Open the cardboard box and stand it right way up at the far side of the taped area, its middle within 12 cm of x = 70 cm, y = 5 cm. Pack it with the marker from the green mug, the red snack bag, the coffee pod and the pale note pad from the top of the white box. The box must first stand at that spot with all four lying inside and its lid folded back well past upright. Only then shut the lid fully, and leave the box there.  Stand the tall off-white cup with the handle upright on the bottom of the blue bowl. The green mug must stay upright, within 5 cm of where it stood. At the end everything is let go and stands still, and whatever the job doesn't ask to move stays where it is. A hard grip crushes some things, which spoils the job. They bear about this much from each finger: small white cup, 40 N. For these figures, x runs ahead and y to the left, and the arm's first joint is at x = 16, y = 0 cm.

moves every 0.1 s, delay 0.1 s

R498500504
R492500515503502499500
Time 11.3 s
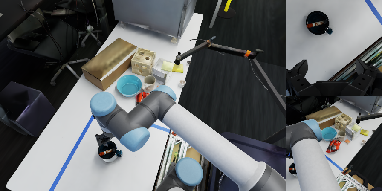C556 R472687320503600499588498547085

R484501531506504498500
R475502549510507497500
R467505564512509497500
R459508577515511497500
R454513586517512497500
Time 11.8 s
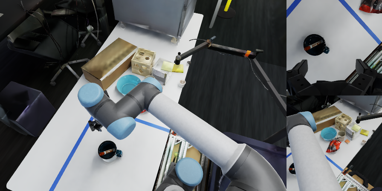C556 R462688340506599512592490538085

R450519593519514498500
R448526597521515499500
R447533598522516500500
R448539596522517500500
R452546592522518501500
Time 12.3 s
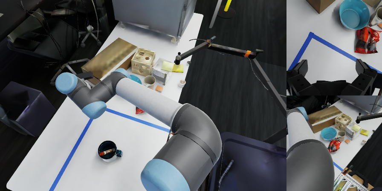C556 R439698383514590541597480510085

R457552585523517502500
R462556576523516503500
R469558565521515503500
R476558554519515504500
R483556543518513504500
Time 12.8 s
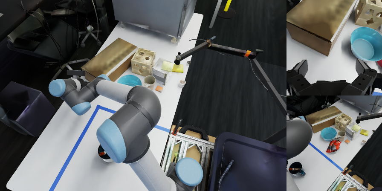C556 R421721420525572565597487478085

R488551532516511504500
R492543523513509503500
R496534515509507502500
R498522508506504501500
R500511502
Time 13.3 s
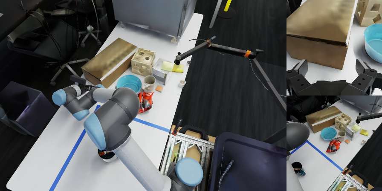C556 R417740433532558575592499461085

R500504500
R500503499
R500503499
R500503499
R500503499
R500503499
R500502499
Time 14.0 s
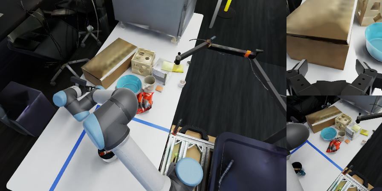C556 R417742434532557576592500461085

hold
hold
hold
R504501503500500500460
R508501507500500500460
R511501510500500500460
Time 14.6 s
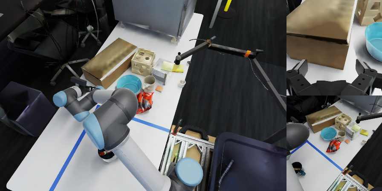C556 R417742434532557576592500461078

R510500511499500500460
R510500511499500500460
R509500512500500500460
R509499512500500501467
R509499512500500501482
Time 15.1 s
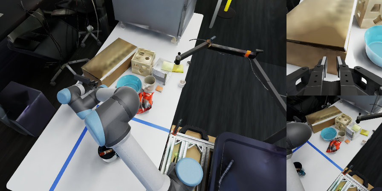C556 R421742438532557575592499461012

R508494511500500501494
R506488510
R503479507
R500471505
R500478506
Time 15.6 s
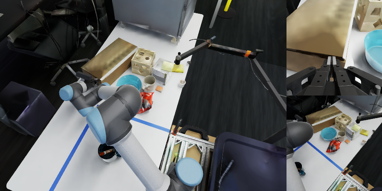C556 R423738442532558575592499461001

R501490507
R504500510
R505503512
R506502514500499500499
R504500514500498500499
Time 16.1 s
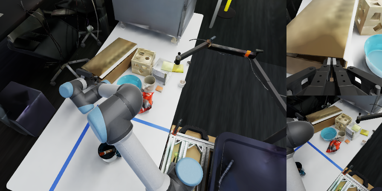C556 R424737445532557575592500462001

R500486512498494500499
R495474510497490500499
R493464509496487500499
R493463509497487501499
R494467509497487501499
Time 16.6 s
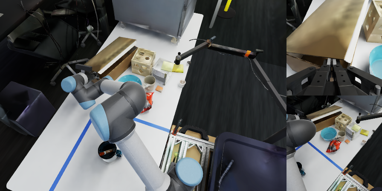C556 R422730448522561576597497474001

R494471508497487501499
R494476507497487500499
R495477507497487500499
R495478507497487500499
R495478507497487500499
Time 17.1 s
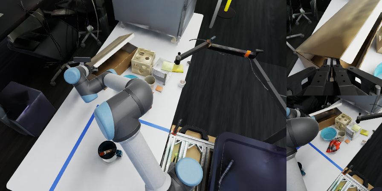C556 R419720451506565576600496495001

R495479508497488500499
R494480508497488501499
R493480509497488501499
R493481509498488501499
R493481510498488500499
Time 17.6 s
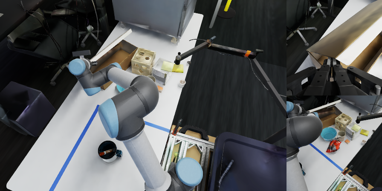C556 R415713454490570571598496518001

R493481510497488500499
R492481510497488500499
R492481510498489501499
R492483510498490501499
R492485510498491501499
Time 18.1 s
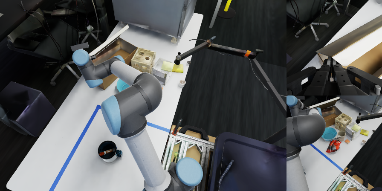C556 R411709457479573565594497534001

R491487510498492500499
R491489510499492500499
R491490510498492500499
R492492510498492500499
R492492511498492500499
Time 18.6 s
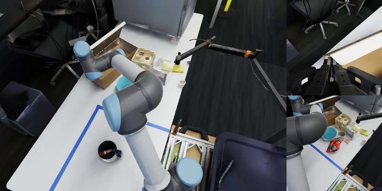C556 R406704461470575559589499546001

R492493510499493500499
R495495508499495501499
R502491500499497500515
R509485494499498500515
R514479487500499500535
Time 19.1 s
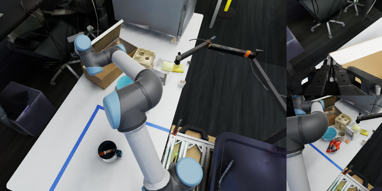C556 R404702463466577554584500554007

R516477485500500501524
R512483489500500501520
R506489497500500501508
R503495501
R502495501
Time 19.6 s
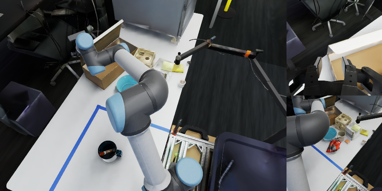C556 R407696458465577553584500555037

R502496501
R502495501
R502496501
R501497500
hold
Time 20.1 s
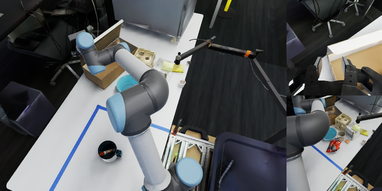C556 R408695458465577553584500555037

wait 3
R503510499499498497500
R509536497494493492500
R518568492489486486500
R526591486483480483500
R530595480482478483500
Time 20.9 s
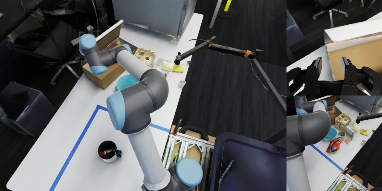C556 R413714455469587539574496567037

R528583479483480486500
R520557483488487491500
R510529491493494496500
R504511497497499499500
R501507499
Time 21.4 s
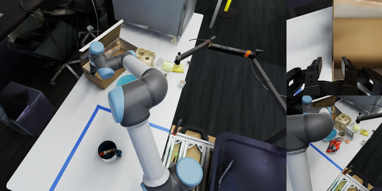C556 R421735449475595519560500580037

R501506500
R500506500
R500505500
R500503500
hold
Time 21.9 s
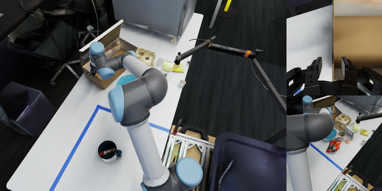C556 R421736449475595518560500580037

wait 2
R497504502
R495508505
R493510506500501500500
R493510506
R493510504
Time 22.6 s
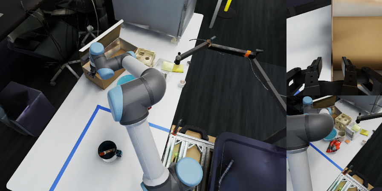C556 R420740451476595518561500579037

R494511504
R494512503
R494512503
R495512502
R495512502
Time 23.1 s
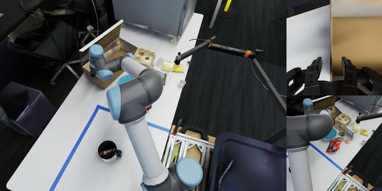C556 R418745453476595518561501579036

R496509501
R496506501
R497503500501500500464
R497502500501500500464
R498501499501500500464
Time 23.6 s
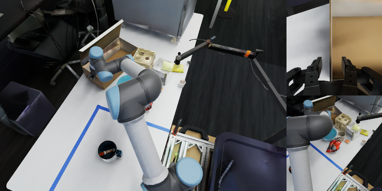C556 R417748454476595519561500579022

R498501499500500500478
R498500499500500500494
R498501499
R499484498
R499467498
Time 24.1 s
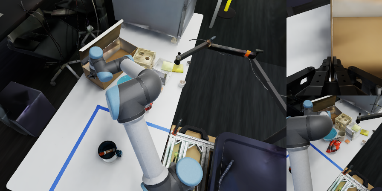C556 R417748453476595518561500579004

R498448489500493500496
R496440480501487500496
R495434471501481501496
R495435469501481501496
R497457480501487501496
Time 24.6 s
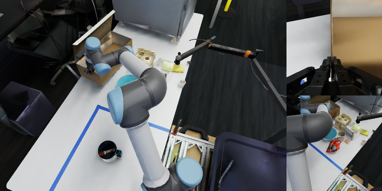C556 R416724444473595513545501590004

R498478491501495500496
R499493500
R499494500
R499494500
R499494500
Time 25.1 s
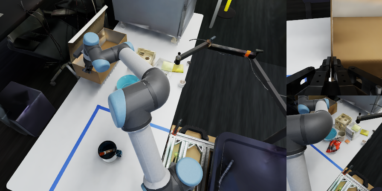C556 R416720442472595512541501591004

R500495500
R500497501
R500498501
hold
hold
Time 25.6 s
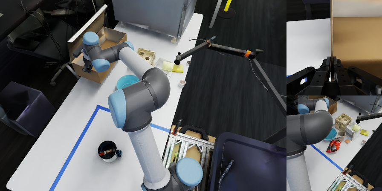C556 R415719442472595512541500591004

hold
R493502490
R475507462500499500496
R452515421499498499496
R436522379
R456516411
R458519390500499499496
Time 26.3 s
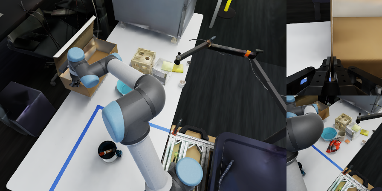C556 R398724413473596511539501592004

R461524359500498498496
R468521375
R483520372500498500496
R497523354501498501496
R500520372
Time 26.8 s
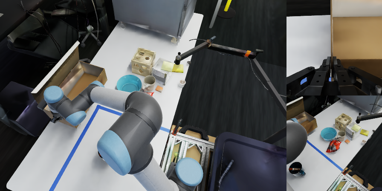C556 R385733358473596510537500593004

R513517384
R525517384500499501496
R524516399
R527512421500498501496
R527510435
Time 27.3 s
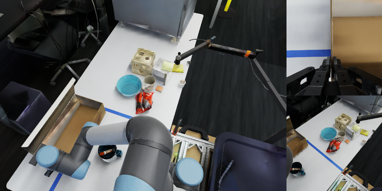C556 R392741305472595510534500594004

R528510436
R514504474
R504502494
hold
R501502500
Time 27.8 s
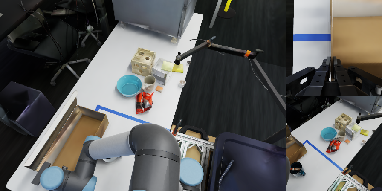C556 R399744287471595510534500594004

R501502500
R501502500
R501502500
R501502500
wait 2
R501504500
R500507500
R500510500
R500510500
R501508500
R501506500
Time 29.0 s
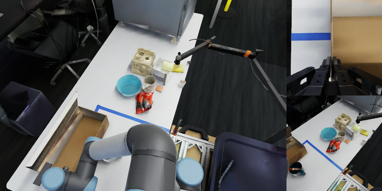C556 R399747287471595510534500594004

R500504500500500500532
R500504500500500500532
R500503500500500500532
R500502500500500500521
R505487498500500500508
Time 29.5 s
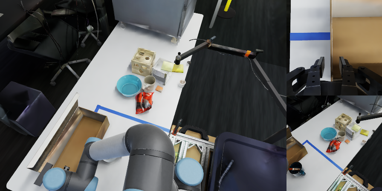C556 R399748288471595510534500594036

R510472497
R510457501500500501500
R507454506
R500453516501500503500
R495454523501500504500
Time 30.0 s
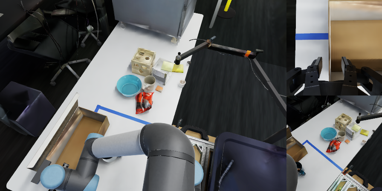C556 R402732289470595511534500594036

R491454529502500505500
R490454530501500505500
R490455530502500505500
R490455531501500505500
R488462525501500504500
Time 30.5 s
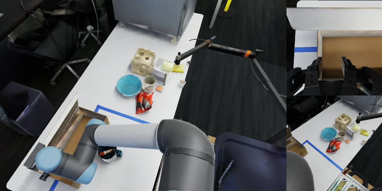C556 R398714301463592514534500594036

R484469520
R484481512
R485488509
R487494506
R486494506
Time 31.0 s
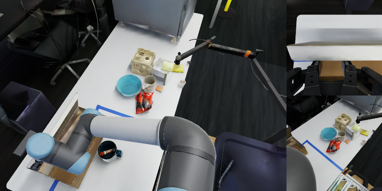C556 R392703308461591514534500594036

R486495506
R486495506
R487496505
R487497505
R486497506
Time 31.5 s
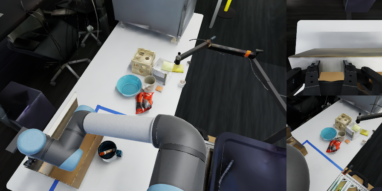C556 R386701310461591514534500594036

R485497506
R485497506
R486498506
R486499506
R486499506
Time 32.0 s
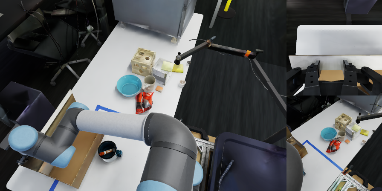C556 R379699313461591514534500594036

R485500506
R485500506
R485501506
R486501506
R486501506
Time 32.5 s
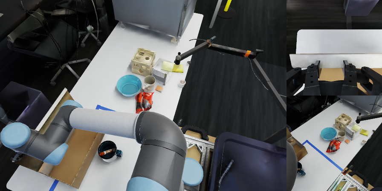C556 R373699315461591514534500594036

R486501506
R486502506
R486503506
R486504507
R486504507
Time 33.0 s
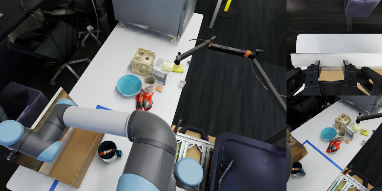C556 R367700317460591514534500594036

R486504506
R486504506
R486505506
R486506506
R486506506
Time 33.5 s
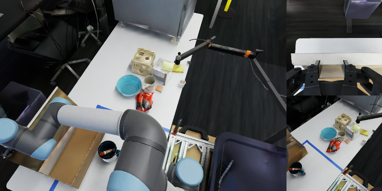C556 R360701319460591514534500594036

R487506506
R487506506
R487507505
R487508506
R487508506
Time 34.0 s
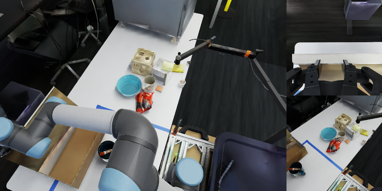C556 R354704321460591514534500594036

R488508505
R488509505
R488510505
R487509505
R488508505
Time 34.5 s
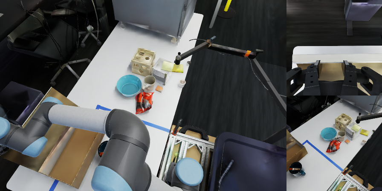C556 R349708323461591514534500594036

R490507505
R501494501
R511480497
R521467494500500500492
R524462492500500500492
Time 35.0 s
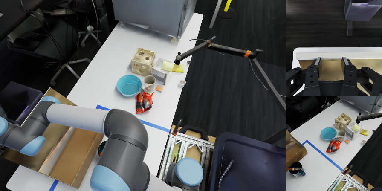C556 R349705323461591514534500594036

R517474495500500500492
R508488497
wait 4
R502500501
R506502504500498499500
R513505509501495498500
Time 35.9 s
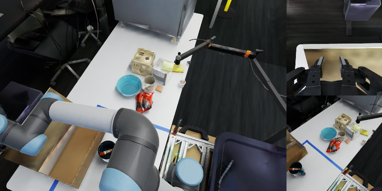C556 R354698322461591514533499594028

R520508514501493497500
R526512518501491496500
R532515521501490495500
R538518523501487495500
R544519524501486495500
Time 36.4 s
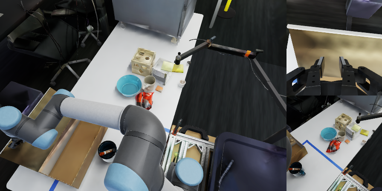C556 R367704329466593510518496598028

R549521524501484495500
R553522522501483494500
R557524520500482495500
R559524516499482495500
R561525513499481496500
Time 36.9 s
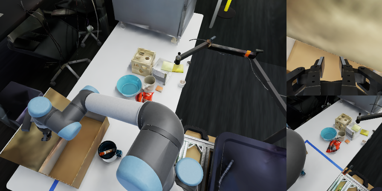C556 R392715338472596502490495599028

R562525509499481497500
R563526505498481499500
R561526500497481499500
R558525496497481500500
R556524493497482501500
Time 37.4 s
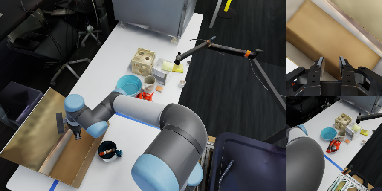C556 R420727339477597491460499592028

R553522490497484502500
R548521488497485503500
R543519487498486503500
R538517486498487504500
R533515486498488503500
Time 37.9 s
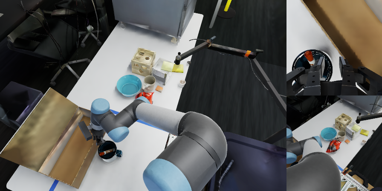C556 R440736334477596482441501581028

R527513487498490503500
R521510490499493503500
R515507492499495503500
R509504496499497502500
R504502498
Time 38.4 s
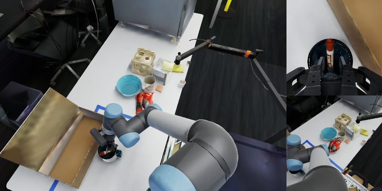C556 R451742329476594477431500572028

hold
hold
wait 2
R498504500
R497509498
R497513497
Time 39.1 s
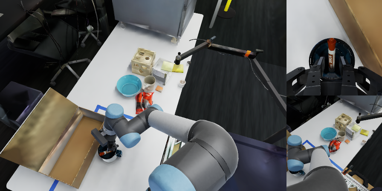C556 R451743328475594476430500572028

R497514495500501500500
R497514496
R497514495
R497513496
R497513495
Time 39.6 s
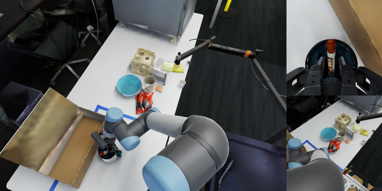C556 R450748327475594477431500572028

R496514495
R496514495
R497511496
R498508497
R499505497500500500472
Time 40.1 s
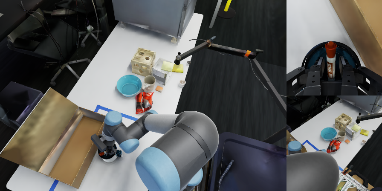C556 R449753326475594477431500572028

R499504497500500500472
R500503498500500499473
R500502498499500499485
R500502498499500499484
R500502498499500500484
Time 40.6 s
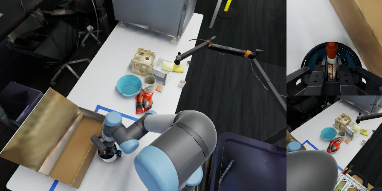C556 R448754325475594477431500573016

R498488496
R495474494
R491455491
R489448490
R482442488500502499490
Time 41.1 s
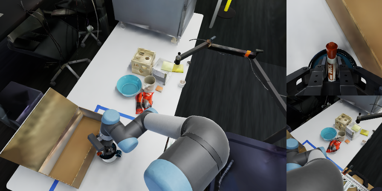C556 R446741323475594476432500573016

R476443488500504498490
R463450487499510495490
R454457487497514493490
R447463486496517492490
R447464487496517492490
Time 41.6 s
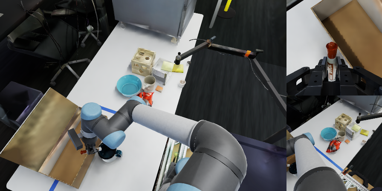C556 R432721318478595477442506581016

R466478491498511495490
R485492496499504497490
hold
hold
hold
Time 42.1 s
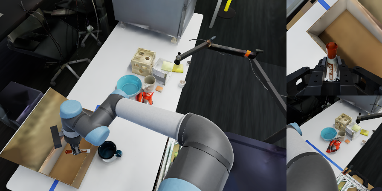C556 R421713315481595477453512587016

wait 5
R500500500500501500490
R500501500499504499490
R499501500498509498490
R499502500496513497490
R498503500495517496490
R498504500493520495490
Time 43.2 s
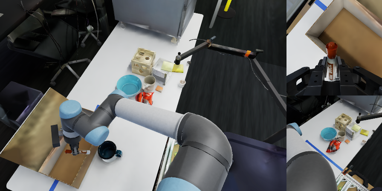C556 R420714315481595476464516592016

R497504501492523494490
R497504501492526494490
R496504502491528493490
R496505502491529492490
R496505502490530491490
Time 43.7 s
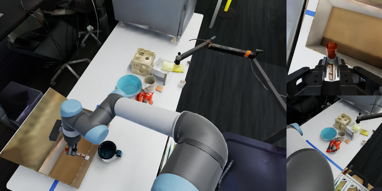C556 R419716315480594472503529596016

R497505501490530490490
R497504502490530490490
R497505502490529490490
R496504502490529491490
R497504502490527491490
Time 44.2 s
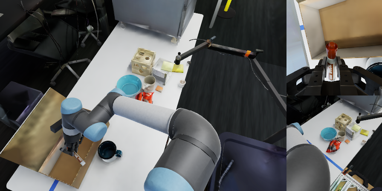C556 R417718315480592467550539577016

R497503502491525491490
R498504502493522492490
R497503502494519493490
R498503502495516494490
R499502502495512496490
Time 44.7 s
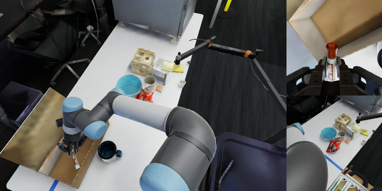C556 R416720315480591463578538549016

R500501502497507498490
R500501502499503499490
hold
hold
hold
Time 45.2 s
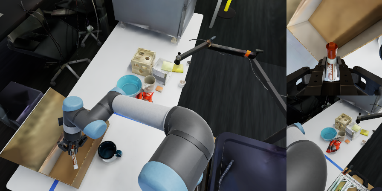C556 R416720315479590462583537541016

hold
R498505500499502499490
R492521500496506494490
R486543499493512488490
R481564498491517483490
R482577494491521480490
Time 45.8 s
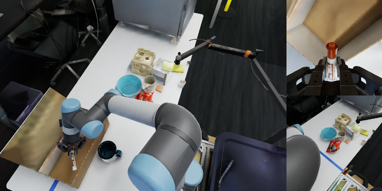C556 R412733315485589458592528528016

R484582491492521479490
R489579488493520479490
R493566489495515483490
R497545492497510488490
R499520496499504495490
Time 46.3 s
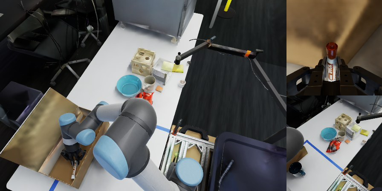C556 R407764312498587451600503500016

R500505499
hold
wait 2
R500503499
R500506499
R500506499500500500517
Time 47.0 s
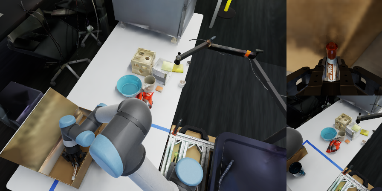C556 R407768311499587451600500498016

R500505500500500500517
R501503499500500499517
R501502499500500499511
R501487502
R501473506
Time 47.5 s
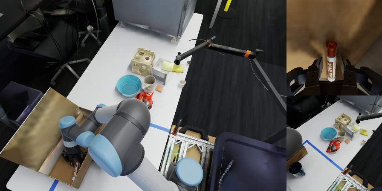C556 R407768311499587451600500498034

R500456506
R500449504
R500442498
R500439495
R508443505504502500500
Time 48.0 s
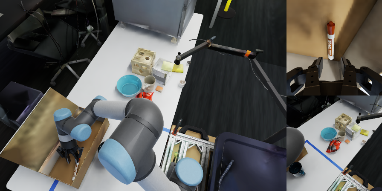C556 R407748312500587450600499498034

R515449517508504499500
R526458531513506498500
R531462537515507497500
R523478526511505498500
R510490511505503499500
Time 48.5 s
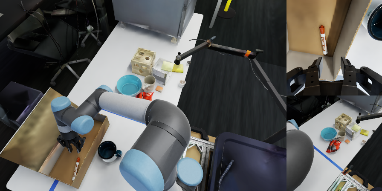C556 R416728322499594465600498490034

hold
hold
hold
R502501507501500501500
R504505527504501502500
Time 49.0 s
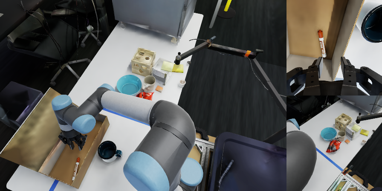C556 R417727323499594467599497489034

R510512557508503504500
R519517587513506505500
R533521611517508505500
R549522627520509504500
R567521636523510502500
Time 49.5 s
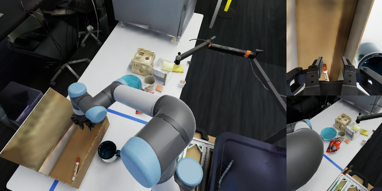C556 R428734363489599489598508481034

R586518637525512499500
R561511585516509498500
R572509579515509497500
R589506581517510495500
R579505570515509495500
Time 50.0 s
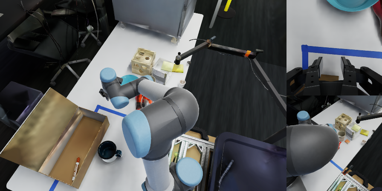C556 R458738405492598518595513470034

R581502557514510493500
R591500553514511492500
R619498560517514489500
R603496541513512490500
R580497525509510492500
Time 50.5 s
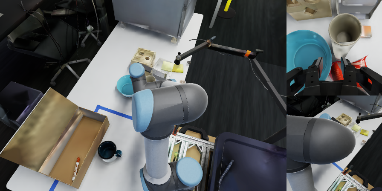C556 R506737435512589544589510455034

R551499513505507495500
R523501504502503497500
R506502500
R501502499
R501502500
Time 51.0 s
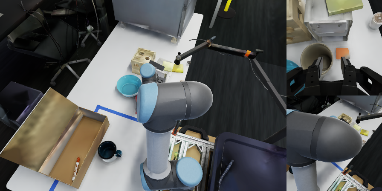C556 R519736439518586547587508451034

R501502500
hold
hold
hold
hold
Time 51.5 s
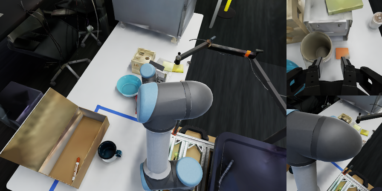C556 R519736439519586547587508451034

hold
R502501505500500500505
R505501511500500500505
R506501515500500500505
R507500516
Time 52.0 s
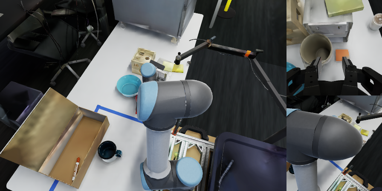C556 R520737441519586547587508451038

R504500512
R503504510
R502509508
R503509507
R502508506
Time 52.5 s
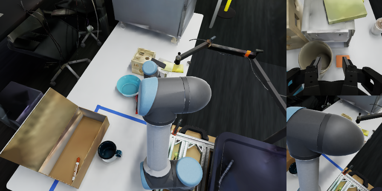C556 R522739445519586547587508451039

R501509505
R500511505
R500511505
R500510505
R501511505
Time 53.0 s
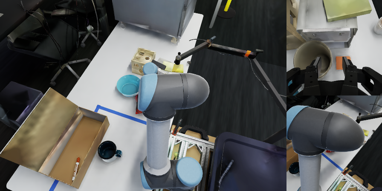C556 R523745447519586547587508451039

R501511505
R501511505
R500508504
R500505503
R500502503500500501462
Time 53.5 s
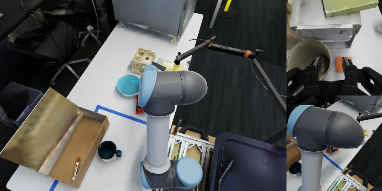C556 R524749448519586547587508451039

R500501503500500501462
R500500502501500501462
R499500502501500500476
R499500501500500500492
R499500501500500500493
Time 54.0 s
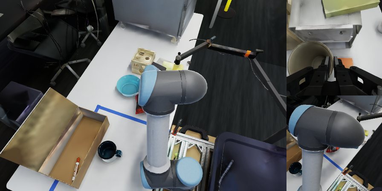C556 R524750449519586547587508451008

R499487497500500500493
R498474494
R498458491
R497451489
R486448489
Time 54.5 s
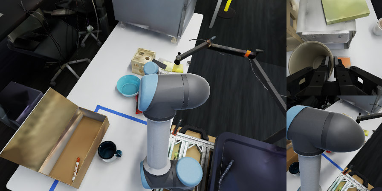C556 R524740447519586547587508451008

R475449489
R461456492
R455461493
R450465494
R450464494
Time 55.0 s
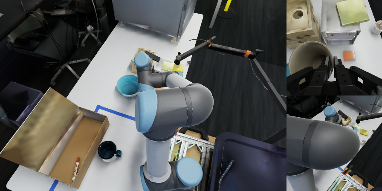C556 R510722442519587546587508450007

R467475497
R485487499
R498496500
R498496500
R499496500
R499496500
R499497500
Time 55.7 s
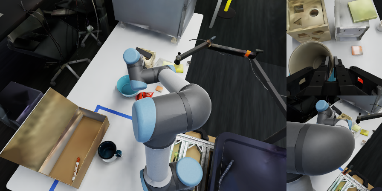C556 R500714441519586547587508451007

R499498500
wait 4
R490520502
R470565502
R453606496
R458601490
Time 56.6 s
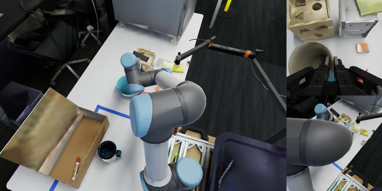C556 R491733442518586548587509451007

R479556491
R496517495
R502503498
R502503498
R501503499
R501503499
R501503499
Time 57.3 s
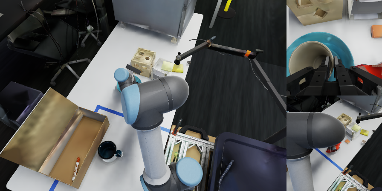C556 R485746440518586547587509451007

R501502499
R501502499
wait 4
R500503500
R500506500
R500506500500500500523
R500504500500500500523
R500502500500500500523
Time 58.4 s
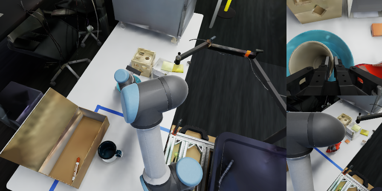C556 R486748439519586547587508451017

R500501500500500500513
R499487497
R498474494
R497459494
R497453495
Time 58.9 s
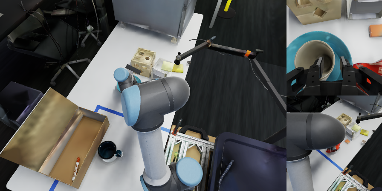C556 R485742438519586547587508451030

R505448501503498499540
R513448506505497498540
R528454515509495495540
R537460519512494492540
R545464522514493491530
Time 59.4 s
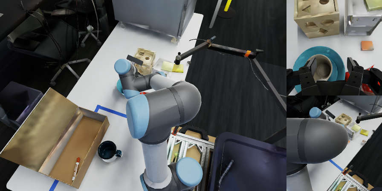C556 R491723440520582553589507455061

R545464522514492491518
R545464522514492491500
R544464522514492491500
R528477514509496495500
R512489506504498498500
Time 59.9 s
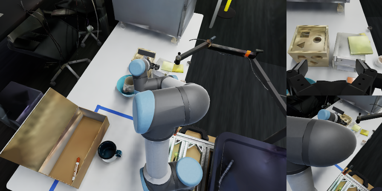C556 R513707451524564573595502468085

R500497500
R500497500
R500498500
R500498500
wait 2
R508506506
R528523519501499500500
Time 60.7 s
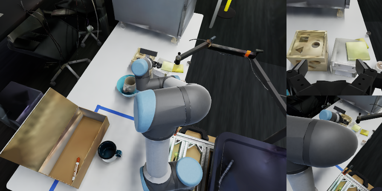C556 R513707451523564573595502468085

R553544533502498499500
R570556536504498497500
R570555529504498496500
R552540517503499497500
R525521507
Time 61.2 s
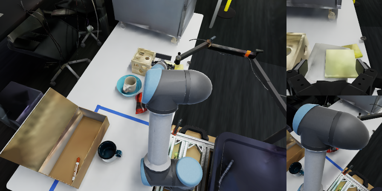C556 R538725464523559577596500471085

R506508501
R500503499
R500503499
R500503500
R499502500
hold
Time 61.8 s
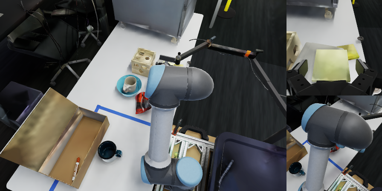C556 R542728464524559578596500471085

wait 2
R500503503
R501506506
R502508508500501500500
R502508509
R502508509500502500500
R501508509
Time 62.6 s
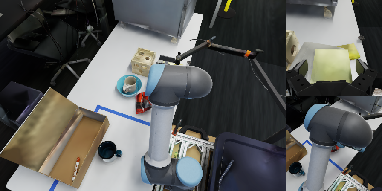C556 R542731467524559577595500470085

R502508508
R502508507
R502506506
R502504505
R502502504500500500460
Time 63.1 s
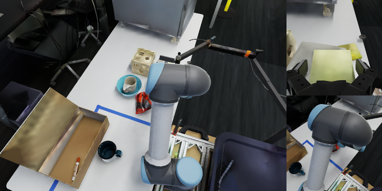C556 R543735470525559577595500469085

R501502503500500500460
R501501502500500500460
R501501501500500500460
R501501501500500500460
R501501501500500500460
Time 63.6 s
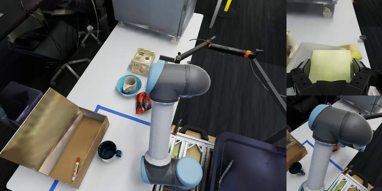C556 R543735471525559577595500469073

R500494499
R499487496
R497479490
R495475485
R496482488
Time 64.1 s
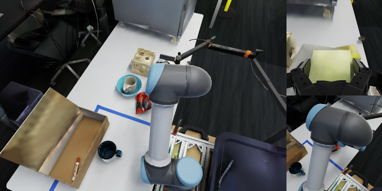C556 R543731469525559577595500469073

R498491495
R499498499
R499498499
R499498500
R499497500
R499498500
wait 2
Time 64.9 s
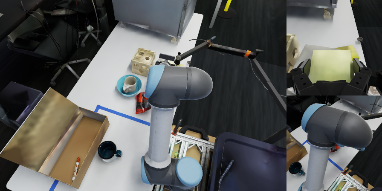C556 R542728467525559577595500469073

hold
R494500499
R477502497499500502490
R453504492497500504490
R427507486495500506490
R407508477494500507490
R392508466494500507490
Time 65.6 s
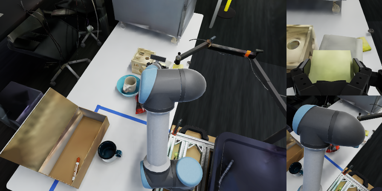C556 R518730462521565573595504469073

R382507453493500506490
R378505439494500505490
R378502426495499503490
R384499415497499502490
R392496407
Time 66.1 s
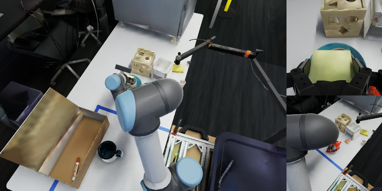C556 R463733433516572567595508469073

R404493403500499500490
R417491402501498499490
R432489406503497499490
R446488414504497499490
R459489427504497500490
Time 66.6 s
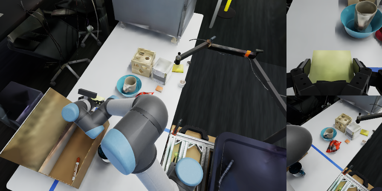C556 R427730389515571569596507472073

R471490445503498500490
R483494466
R492496486
R498498497
R499498501
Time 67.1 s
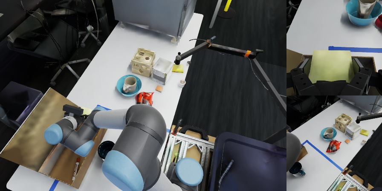C556 R419727374514569571596508474073

hold
hold
R498524501499500499490
R498578502495499496490
R503626499491499494490
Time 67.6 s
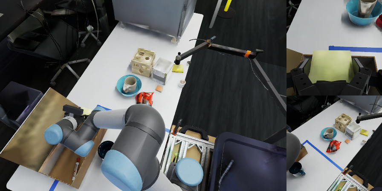C556 R418736374514570570596506474073

R508619497491499495490
R508565497495500497490
R504519499
R502503500
R501502500
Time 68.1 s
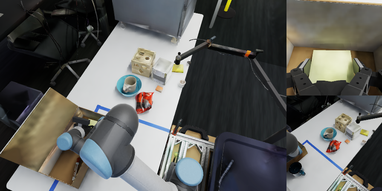C556 R420766373517574565597500475073

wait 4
R501504500
R501507500
R500507500500500500514
R500505500500500500512
R500503501500500500512
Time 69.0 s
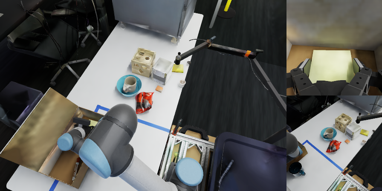C556 R420768373517574565597500475076

R500501501500500500510
R499486496
R497471491
R498453492
R499446497
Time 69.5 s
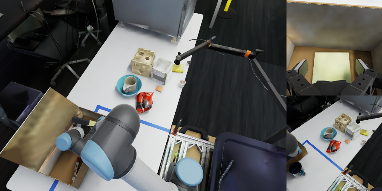C556 R420762372517574565597499475085

R501438505500500501493
R501436509500500501493
R515442514495497502487
R527449517491494502493
R523469512492495502494
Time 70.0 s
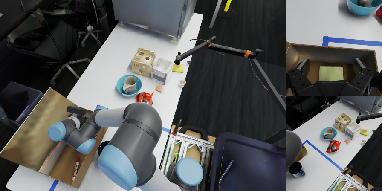C556 R425734375514578561598499478073

R509485505497498501500
hold
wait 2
R506500506
R521503520499501500500
R543508539497502500500
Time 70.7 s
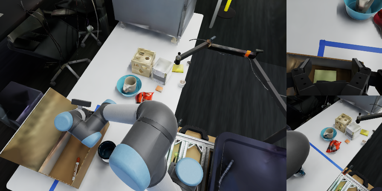C556 R428731378513580559598500480072

R565511555496502501500
R585512563496502502500
R600511563497502502500
R610509557498503502500
R613507547
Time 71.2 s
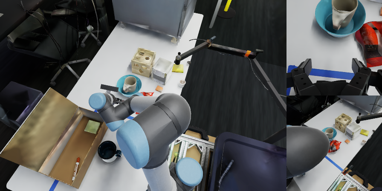C556 R468737405513584553597500476072

R610504534502501501500
R601502522503500500500
R585499512504501500500
R566498506503501499500
R541498502
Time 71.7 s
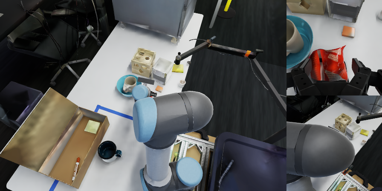C556 R509738415514582556597501475072

R518499500
R504499500
hold
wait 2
R505501506
R520507521499498500500
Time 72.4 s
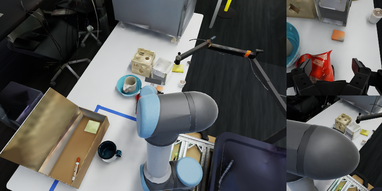C556 R516738415514581557597501474072

R543514541498497500500
R567521556497496500500
R585526562497496500500
R596528558498496500500
R597527547499496500500
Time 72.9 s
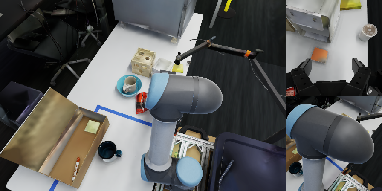C556 R542745436511583555598500479072

R585523533500496500500
R558516519
R526509508
R506503503
R500502501
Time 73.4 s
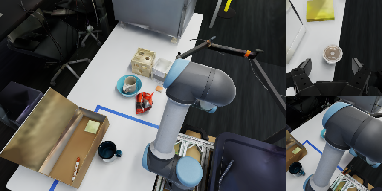C556 R570753447509583555599500483072

hold
hold
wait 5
R500505502
R501509505
R502513507
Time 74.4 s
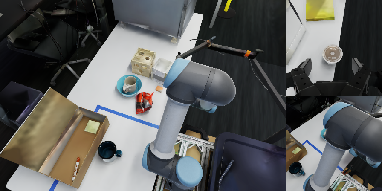C556 R570754447509583555599500483072

R502512507
R501512507501500499495
R501511508501500499495
R501511508500500500490
R501511508500500500495
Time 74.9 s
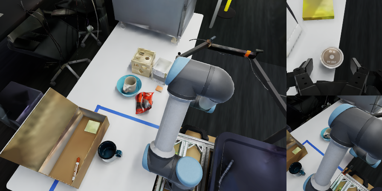C556 R571760451509583555599500483067

R500510507500500500487
R500509506500500500491
R500506504500500500484
R500505503500500500491
R500503502500500500484
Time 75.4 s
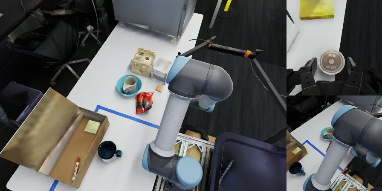C556 R572764453510583555599500483047

R500502502500500500490
R499501501500500500492
hold
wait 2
R498488494
R497474488
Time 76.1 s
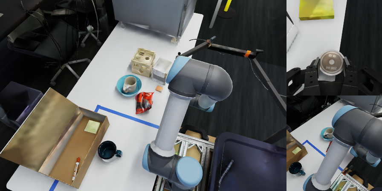C556 R571764454510583555599500483038

R488462476
R479460468
R468462464
R462463467
R474477480
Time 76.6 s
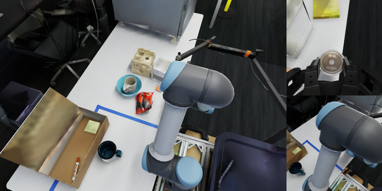C556 R563749442509583555599500483038

R489489491
hold
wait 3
R487496498500497500500
R452489493500487500500
R405478482499474500500
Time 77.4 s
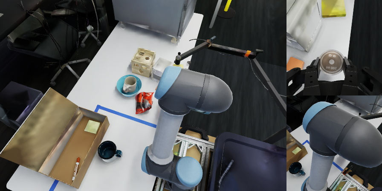C556 R553743438507583555599500488038

R365469463498463500500
R405478470499474500500
R397477454499470500500
R385475432499464501500
R400477439499469500500
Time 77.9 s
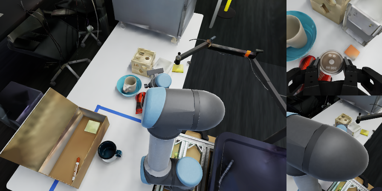C556 R508733423483584551595500532038

R415479432500471501500
R421481423500470500500
R412478406500465501500
R448487436500478500500
R478494471500490500500
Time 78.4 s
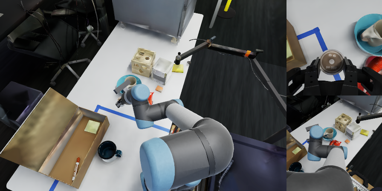C556 R465723385458584535565501576038

R494499492
hold
hold
hold
R489503496499496500500
R463511485499484499500
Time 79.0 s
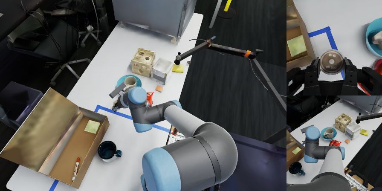C556 R463723383458584533563501578038

R427524465499468499500
R397538440500454499500
R382550414500445500500
R422535438500463500500
R427540424500462501500
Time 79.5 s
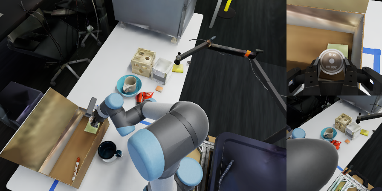C556 R426737361447585504510501600038

R427548404500458502500
R437543415500463501500
R455539420500469502500
R465536425500473502500
R467537423500473503500
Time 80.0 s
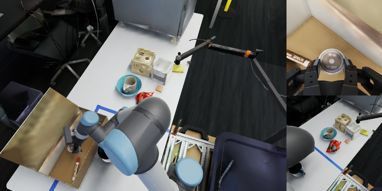C556 R400754325451584476457501590038

R486517465500488501500
R496504492500497501500
R499500500
hold
hold
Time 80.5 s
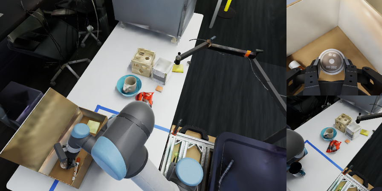C556 R394761311454583468442500581038

hold
R500504500
R500507500
R500507500500500500522
R500505500500500499522
R500502500500500499522
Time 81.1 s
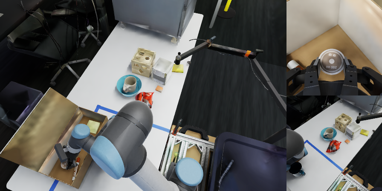C556 R394763311454583468442500581044

R500502500500500500509
R503490502
R505478504
R506464504
R504459503
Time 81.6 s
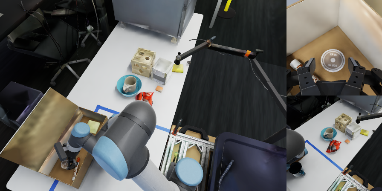C556 R395757312454583468442500581059

R500453500
R496450498
R495447497500500500526
R496446498500500500526
R497464499500500500526
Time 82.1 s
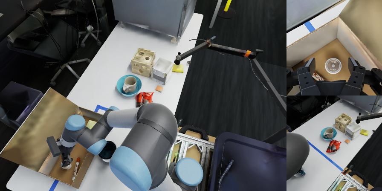C556 R395737311455583467442500581066

R498483500500500500513
R499498500
hold
hold
hold
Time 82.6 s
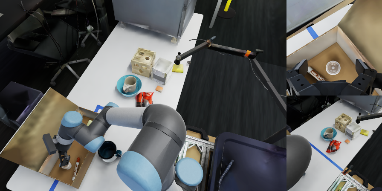C556 R394731311455583467442500581085

R504499507502500501500
R515501528505501504500
R532503556511503507500
R552506581517505509500
R571506593522506510500
R589506595526507508500
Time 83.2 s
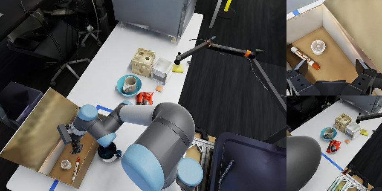C556 R407733332447583482446483582085

R601505588529508506500
R608505575531508501500
R606503558530508498500
R599501541527508495500
R585500525523508494500
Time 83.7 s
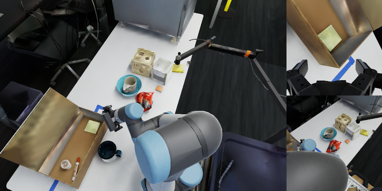C556 R453735366443578526456445571085

R565500514517506493500
R540500506510504495500
R518500502504502498500
R506500500
hold
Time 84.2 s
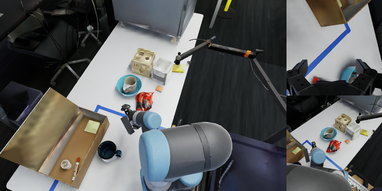C556 R475735372451575545456434562085

hold
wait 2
R505502505501500499500
R517507520503501499500
R535515538505502498500
R553521551507503497500
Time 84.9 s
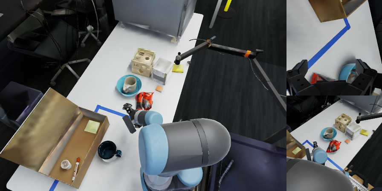C556 R479736376452574547456433560085

R567524553508503496500
R574524549509504496500
R573523540509504496500
R561519529508504496500
R541512516505502497500
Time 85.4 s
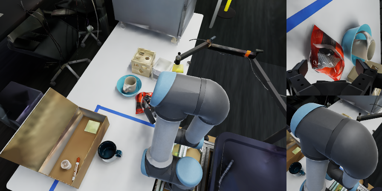C556 R509746397460570560455428553085

R518505506
R504502501
hold
hold
hold
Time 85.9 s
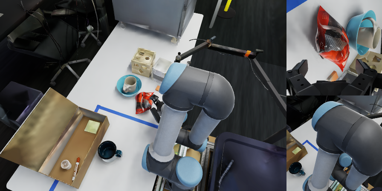C556 R517748400462568562454428552085

hold
R498504502
R496507505
R494510508
R494510509
R494510508
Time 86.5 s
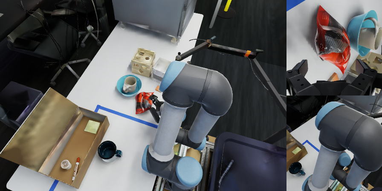C556 R515751402462568562455428552085

R495509508
R495509508
R495509509
R495509509
R495509509
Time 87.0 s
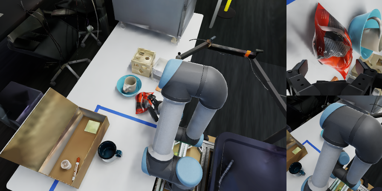C556 R513755406462569562455428552085

R495509509
R494510509
R494509509
R495509508
R496507506
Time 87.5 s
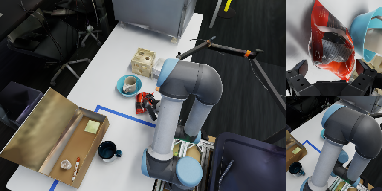C556 R510760410462569562455428552085

R497506505
R498503503500501500460
R499502503500501500460
R499501501500501500460
R499501501500500500460
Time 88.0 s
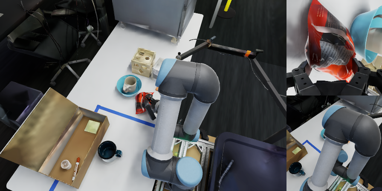C556 R510761411462568562455428552062

R500501500500500500460
R500501500500500500460
R503486496500500500460
R507471492
R507453486500501499490
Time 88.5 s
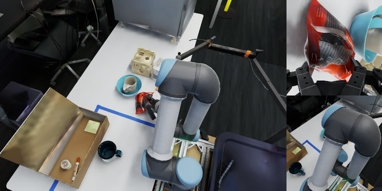C556 R510759411462569562455428552062

R505447483500502499490
R488449477499508499490
R472456473498513500490
R459462470496516499490
R458464470496516499490
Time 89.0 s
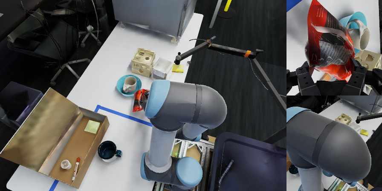C556 R503736400472571564462430561062

R457464470496516499490
R457464470497517499490
R457463470497517499490
R457463470497517499490
R456463470497516499490
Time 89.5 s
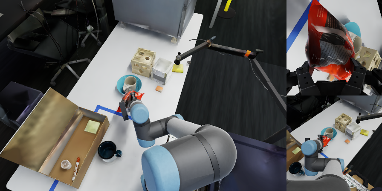C556 R484721386491576564479435573061

R456463470497516499490
R472476481498510500490
R488488492499504501490
R500498501
R500498501
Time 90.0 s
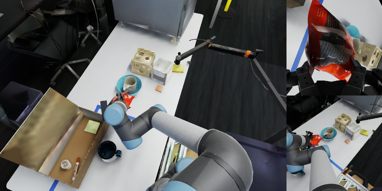C556 R473712378500578562488438578061

R500498501
R500498501
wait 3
R486502497499499501490
R450509488496496504490
R408521472491493507490
R382532454487491509490
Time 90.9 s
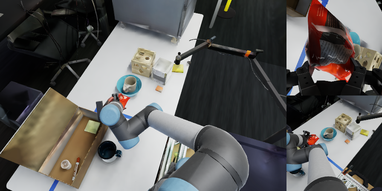C556 R462713376496580560488440579061

R388536443487492507490
R421529452490494504490
R463515474495498501490
R491505492
R500502498
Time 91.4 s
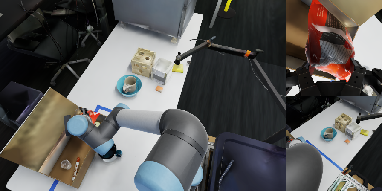C556 R426724359484587547486451586061

R500502499
R500502499
R500502499
R500502499
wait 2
R495509495501501498490
R484532482503504495490
R471558464507507492490
R465574449512509491490
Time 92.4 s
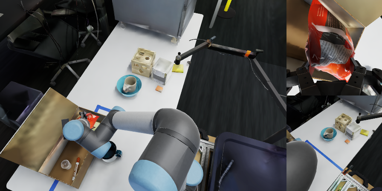C556 R421735353491586550487449585061

R469571446515507493490
R480551459512504496490
R491524480506502499490
R497505495
hold
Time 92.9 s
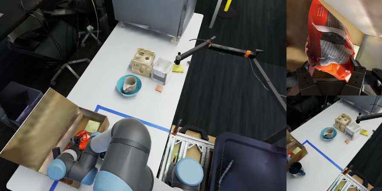C556 R413755337501578563489438578061

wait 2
R499502500
R499505500
R500506500500500500525
R500504500500500500525
R500502500500500500525
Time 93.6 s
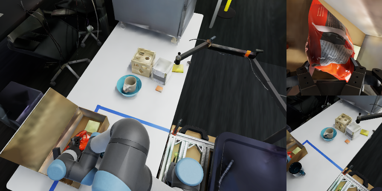C556 R412756337501578563489438577063

R500501500500500500521
R500489491500500500507
R500477482
R500464474
R500460473
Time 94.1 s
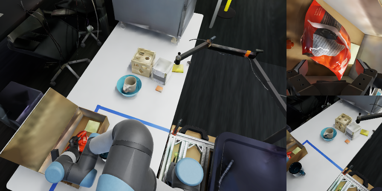C556 R413750332501578563489438578085

R497449483499500501486
R495441493499500502486
R478444506494503505485
R463454512489506508500
R450462518485508510500
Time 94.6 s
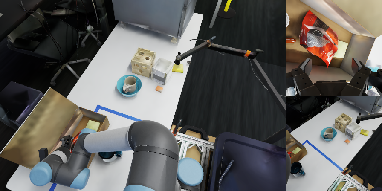C556 R405728329499582557494443582071

R450463519485509510500
R450464519485509509500
R450465519485509509500
R450466519485508510500
R449467519485508510500
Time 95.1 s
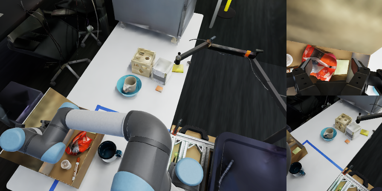C556 R382711337491593537513464592070

R450467519484508510500
R449467519484509509500
R469480513490506506500
R487493507496503502500
R502502502
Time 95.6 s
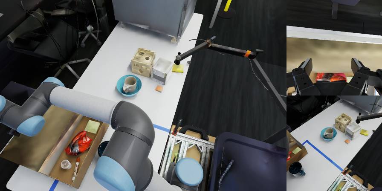C556 R364699343483596521525484595070

R501500502
R501501502
R501500502
hold
hold
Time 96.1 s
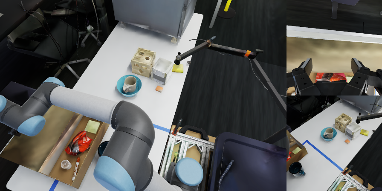C556 R364699343483596521525484595070

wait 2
R484495508500500505500
R455485522500499514500
R445480528500499518500
R465487519500499512500
R489496506500500504500
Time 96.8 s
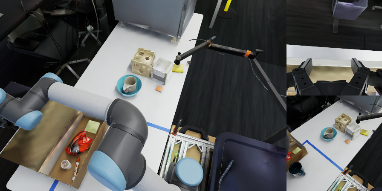C556 R351694350469593521527488596070

hold
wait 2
R493524500496502497500
R482566499488506493500
R478583498484507492500
R487555498490505495500
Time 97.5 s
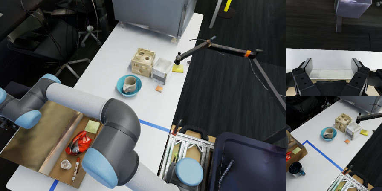C556 R345712351474596511532498595070

R496518500497501499500
R500500500
hold
hold
hold
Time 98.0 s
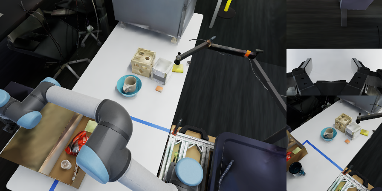C556 R344716351475596509533500594070

R510493496
R520486493
R528481490
R528479491
R528479491
R528479491
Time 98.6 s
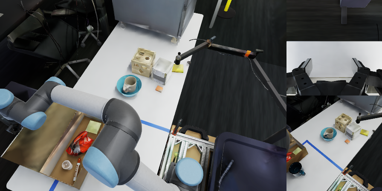C556 R353710347475596509533500594070

R528480491
R528481491
R523486493
R519490494
R515494495
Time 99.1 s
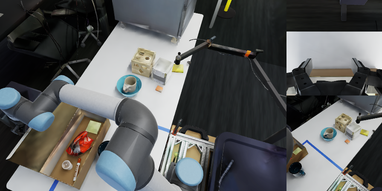C556 R365703343475596509533500594070

R511495497
R510495497
R512496497
R515495496
R516496496
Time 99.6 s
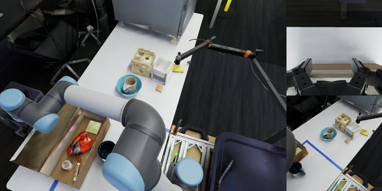C556 R371702341475596509533500594070

R515496495
R515497495
R515497495
R516498496
R516498496
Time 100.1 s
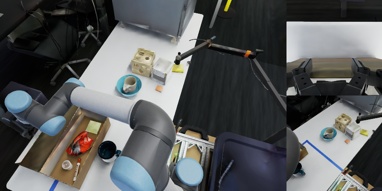C556 R379701338475596509533500594070

R515499496
R515499495
R515500495
R515501495
R515502496
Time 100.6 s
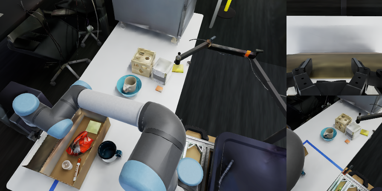C556 R385702336475596509533500594070

R515501496
R515502496
R515503495
R515504496
R513506496
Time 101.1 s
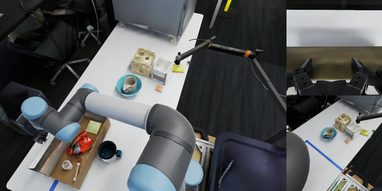C556 R392704333475596509533500594070

R512508497
R511510497
R508507498
R505508498
R504510499
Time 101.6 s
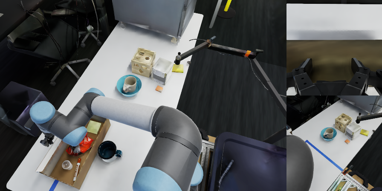C556 R396708332475596509533500594070

R505514499
R505512499
R504513499
R504514499
R504516499
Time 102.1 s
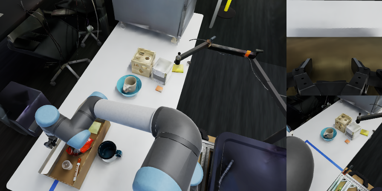C556 R398714331475596509533500594070

R504515499
R504515499
R504516499
R505517499
R504516500
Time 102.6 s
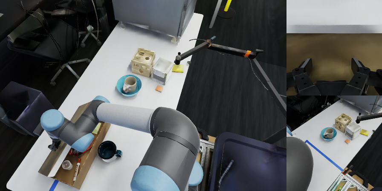C556 R400719331475596509533500594070

R504515500
R504516499
R504518499
R504516499
R504515499
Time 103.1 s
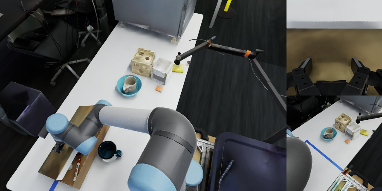C556 R402726330475596509533500594070

R504516499
R504518499
R504516500
R504515499
R504515499
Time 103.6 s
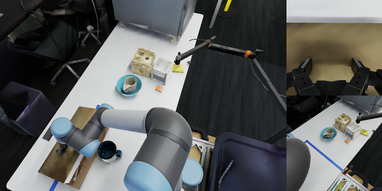C556 R404733330475596509533500594070

R504514499
R503514499
R503514499
R503515499
R503514500
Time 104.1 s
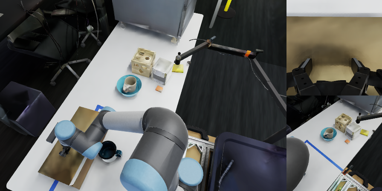C556 R405739329475596509533500594070

R501511500
R500509500
R500506500
R501505500
R501503500
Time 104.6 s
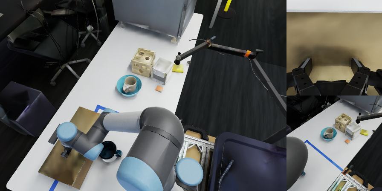C556 R405742329475596509533500594070

R501503500
R501490500
R501477500
R505462498500500499505
R508455498500500500505
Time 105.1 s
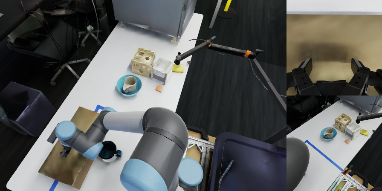C556 R406737329475596509533500594070

R511448497500500500510
R511445496500500501506
R512444496500500500510
R513444496500500500506
R508464498500500500505
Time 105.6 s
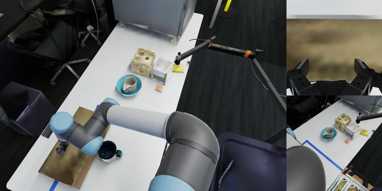C556 R412712327476597508533500594084

R503483500
R499498501
hold
hold
hold
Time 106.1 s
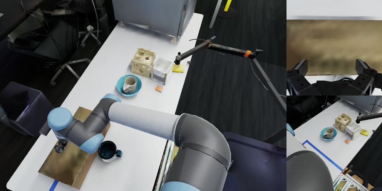C556 R413708326476597509533500594085

hold
hold
hold
hold
hold
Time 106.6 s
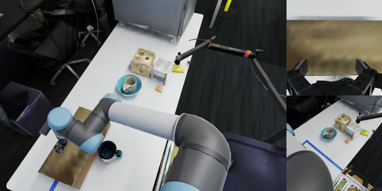C556 R413708326475597509533500594085

hold
hold
hold
hold
hold
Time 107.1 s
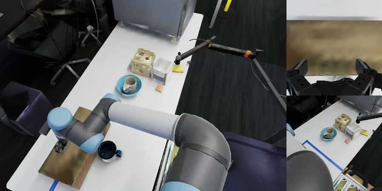C556 R413708326475597509533500594085

done
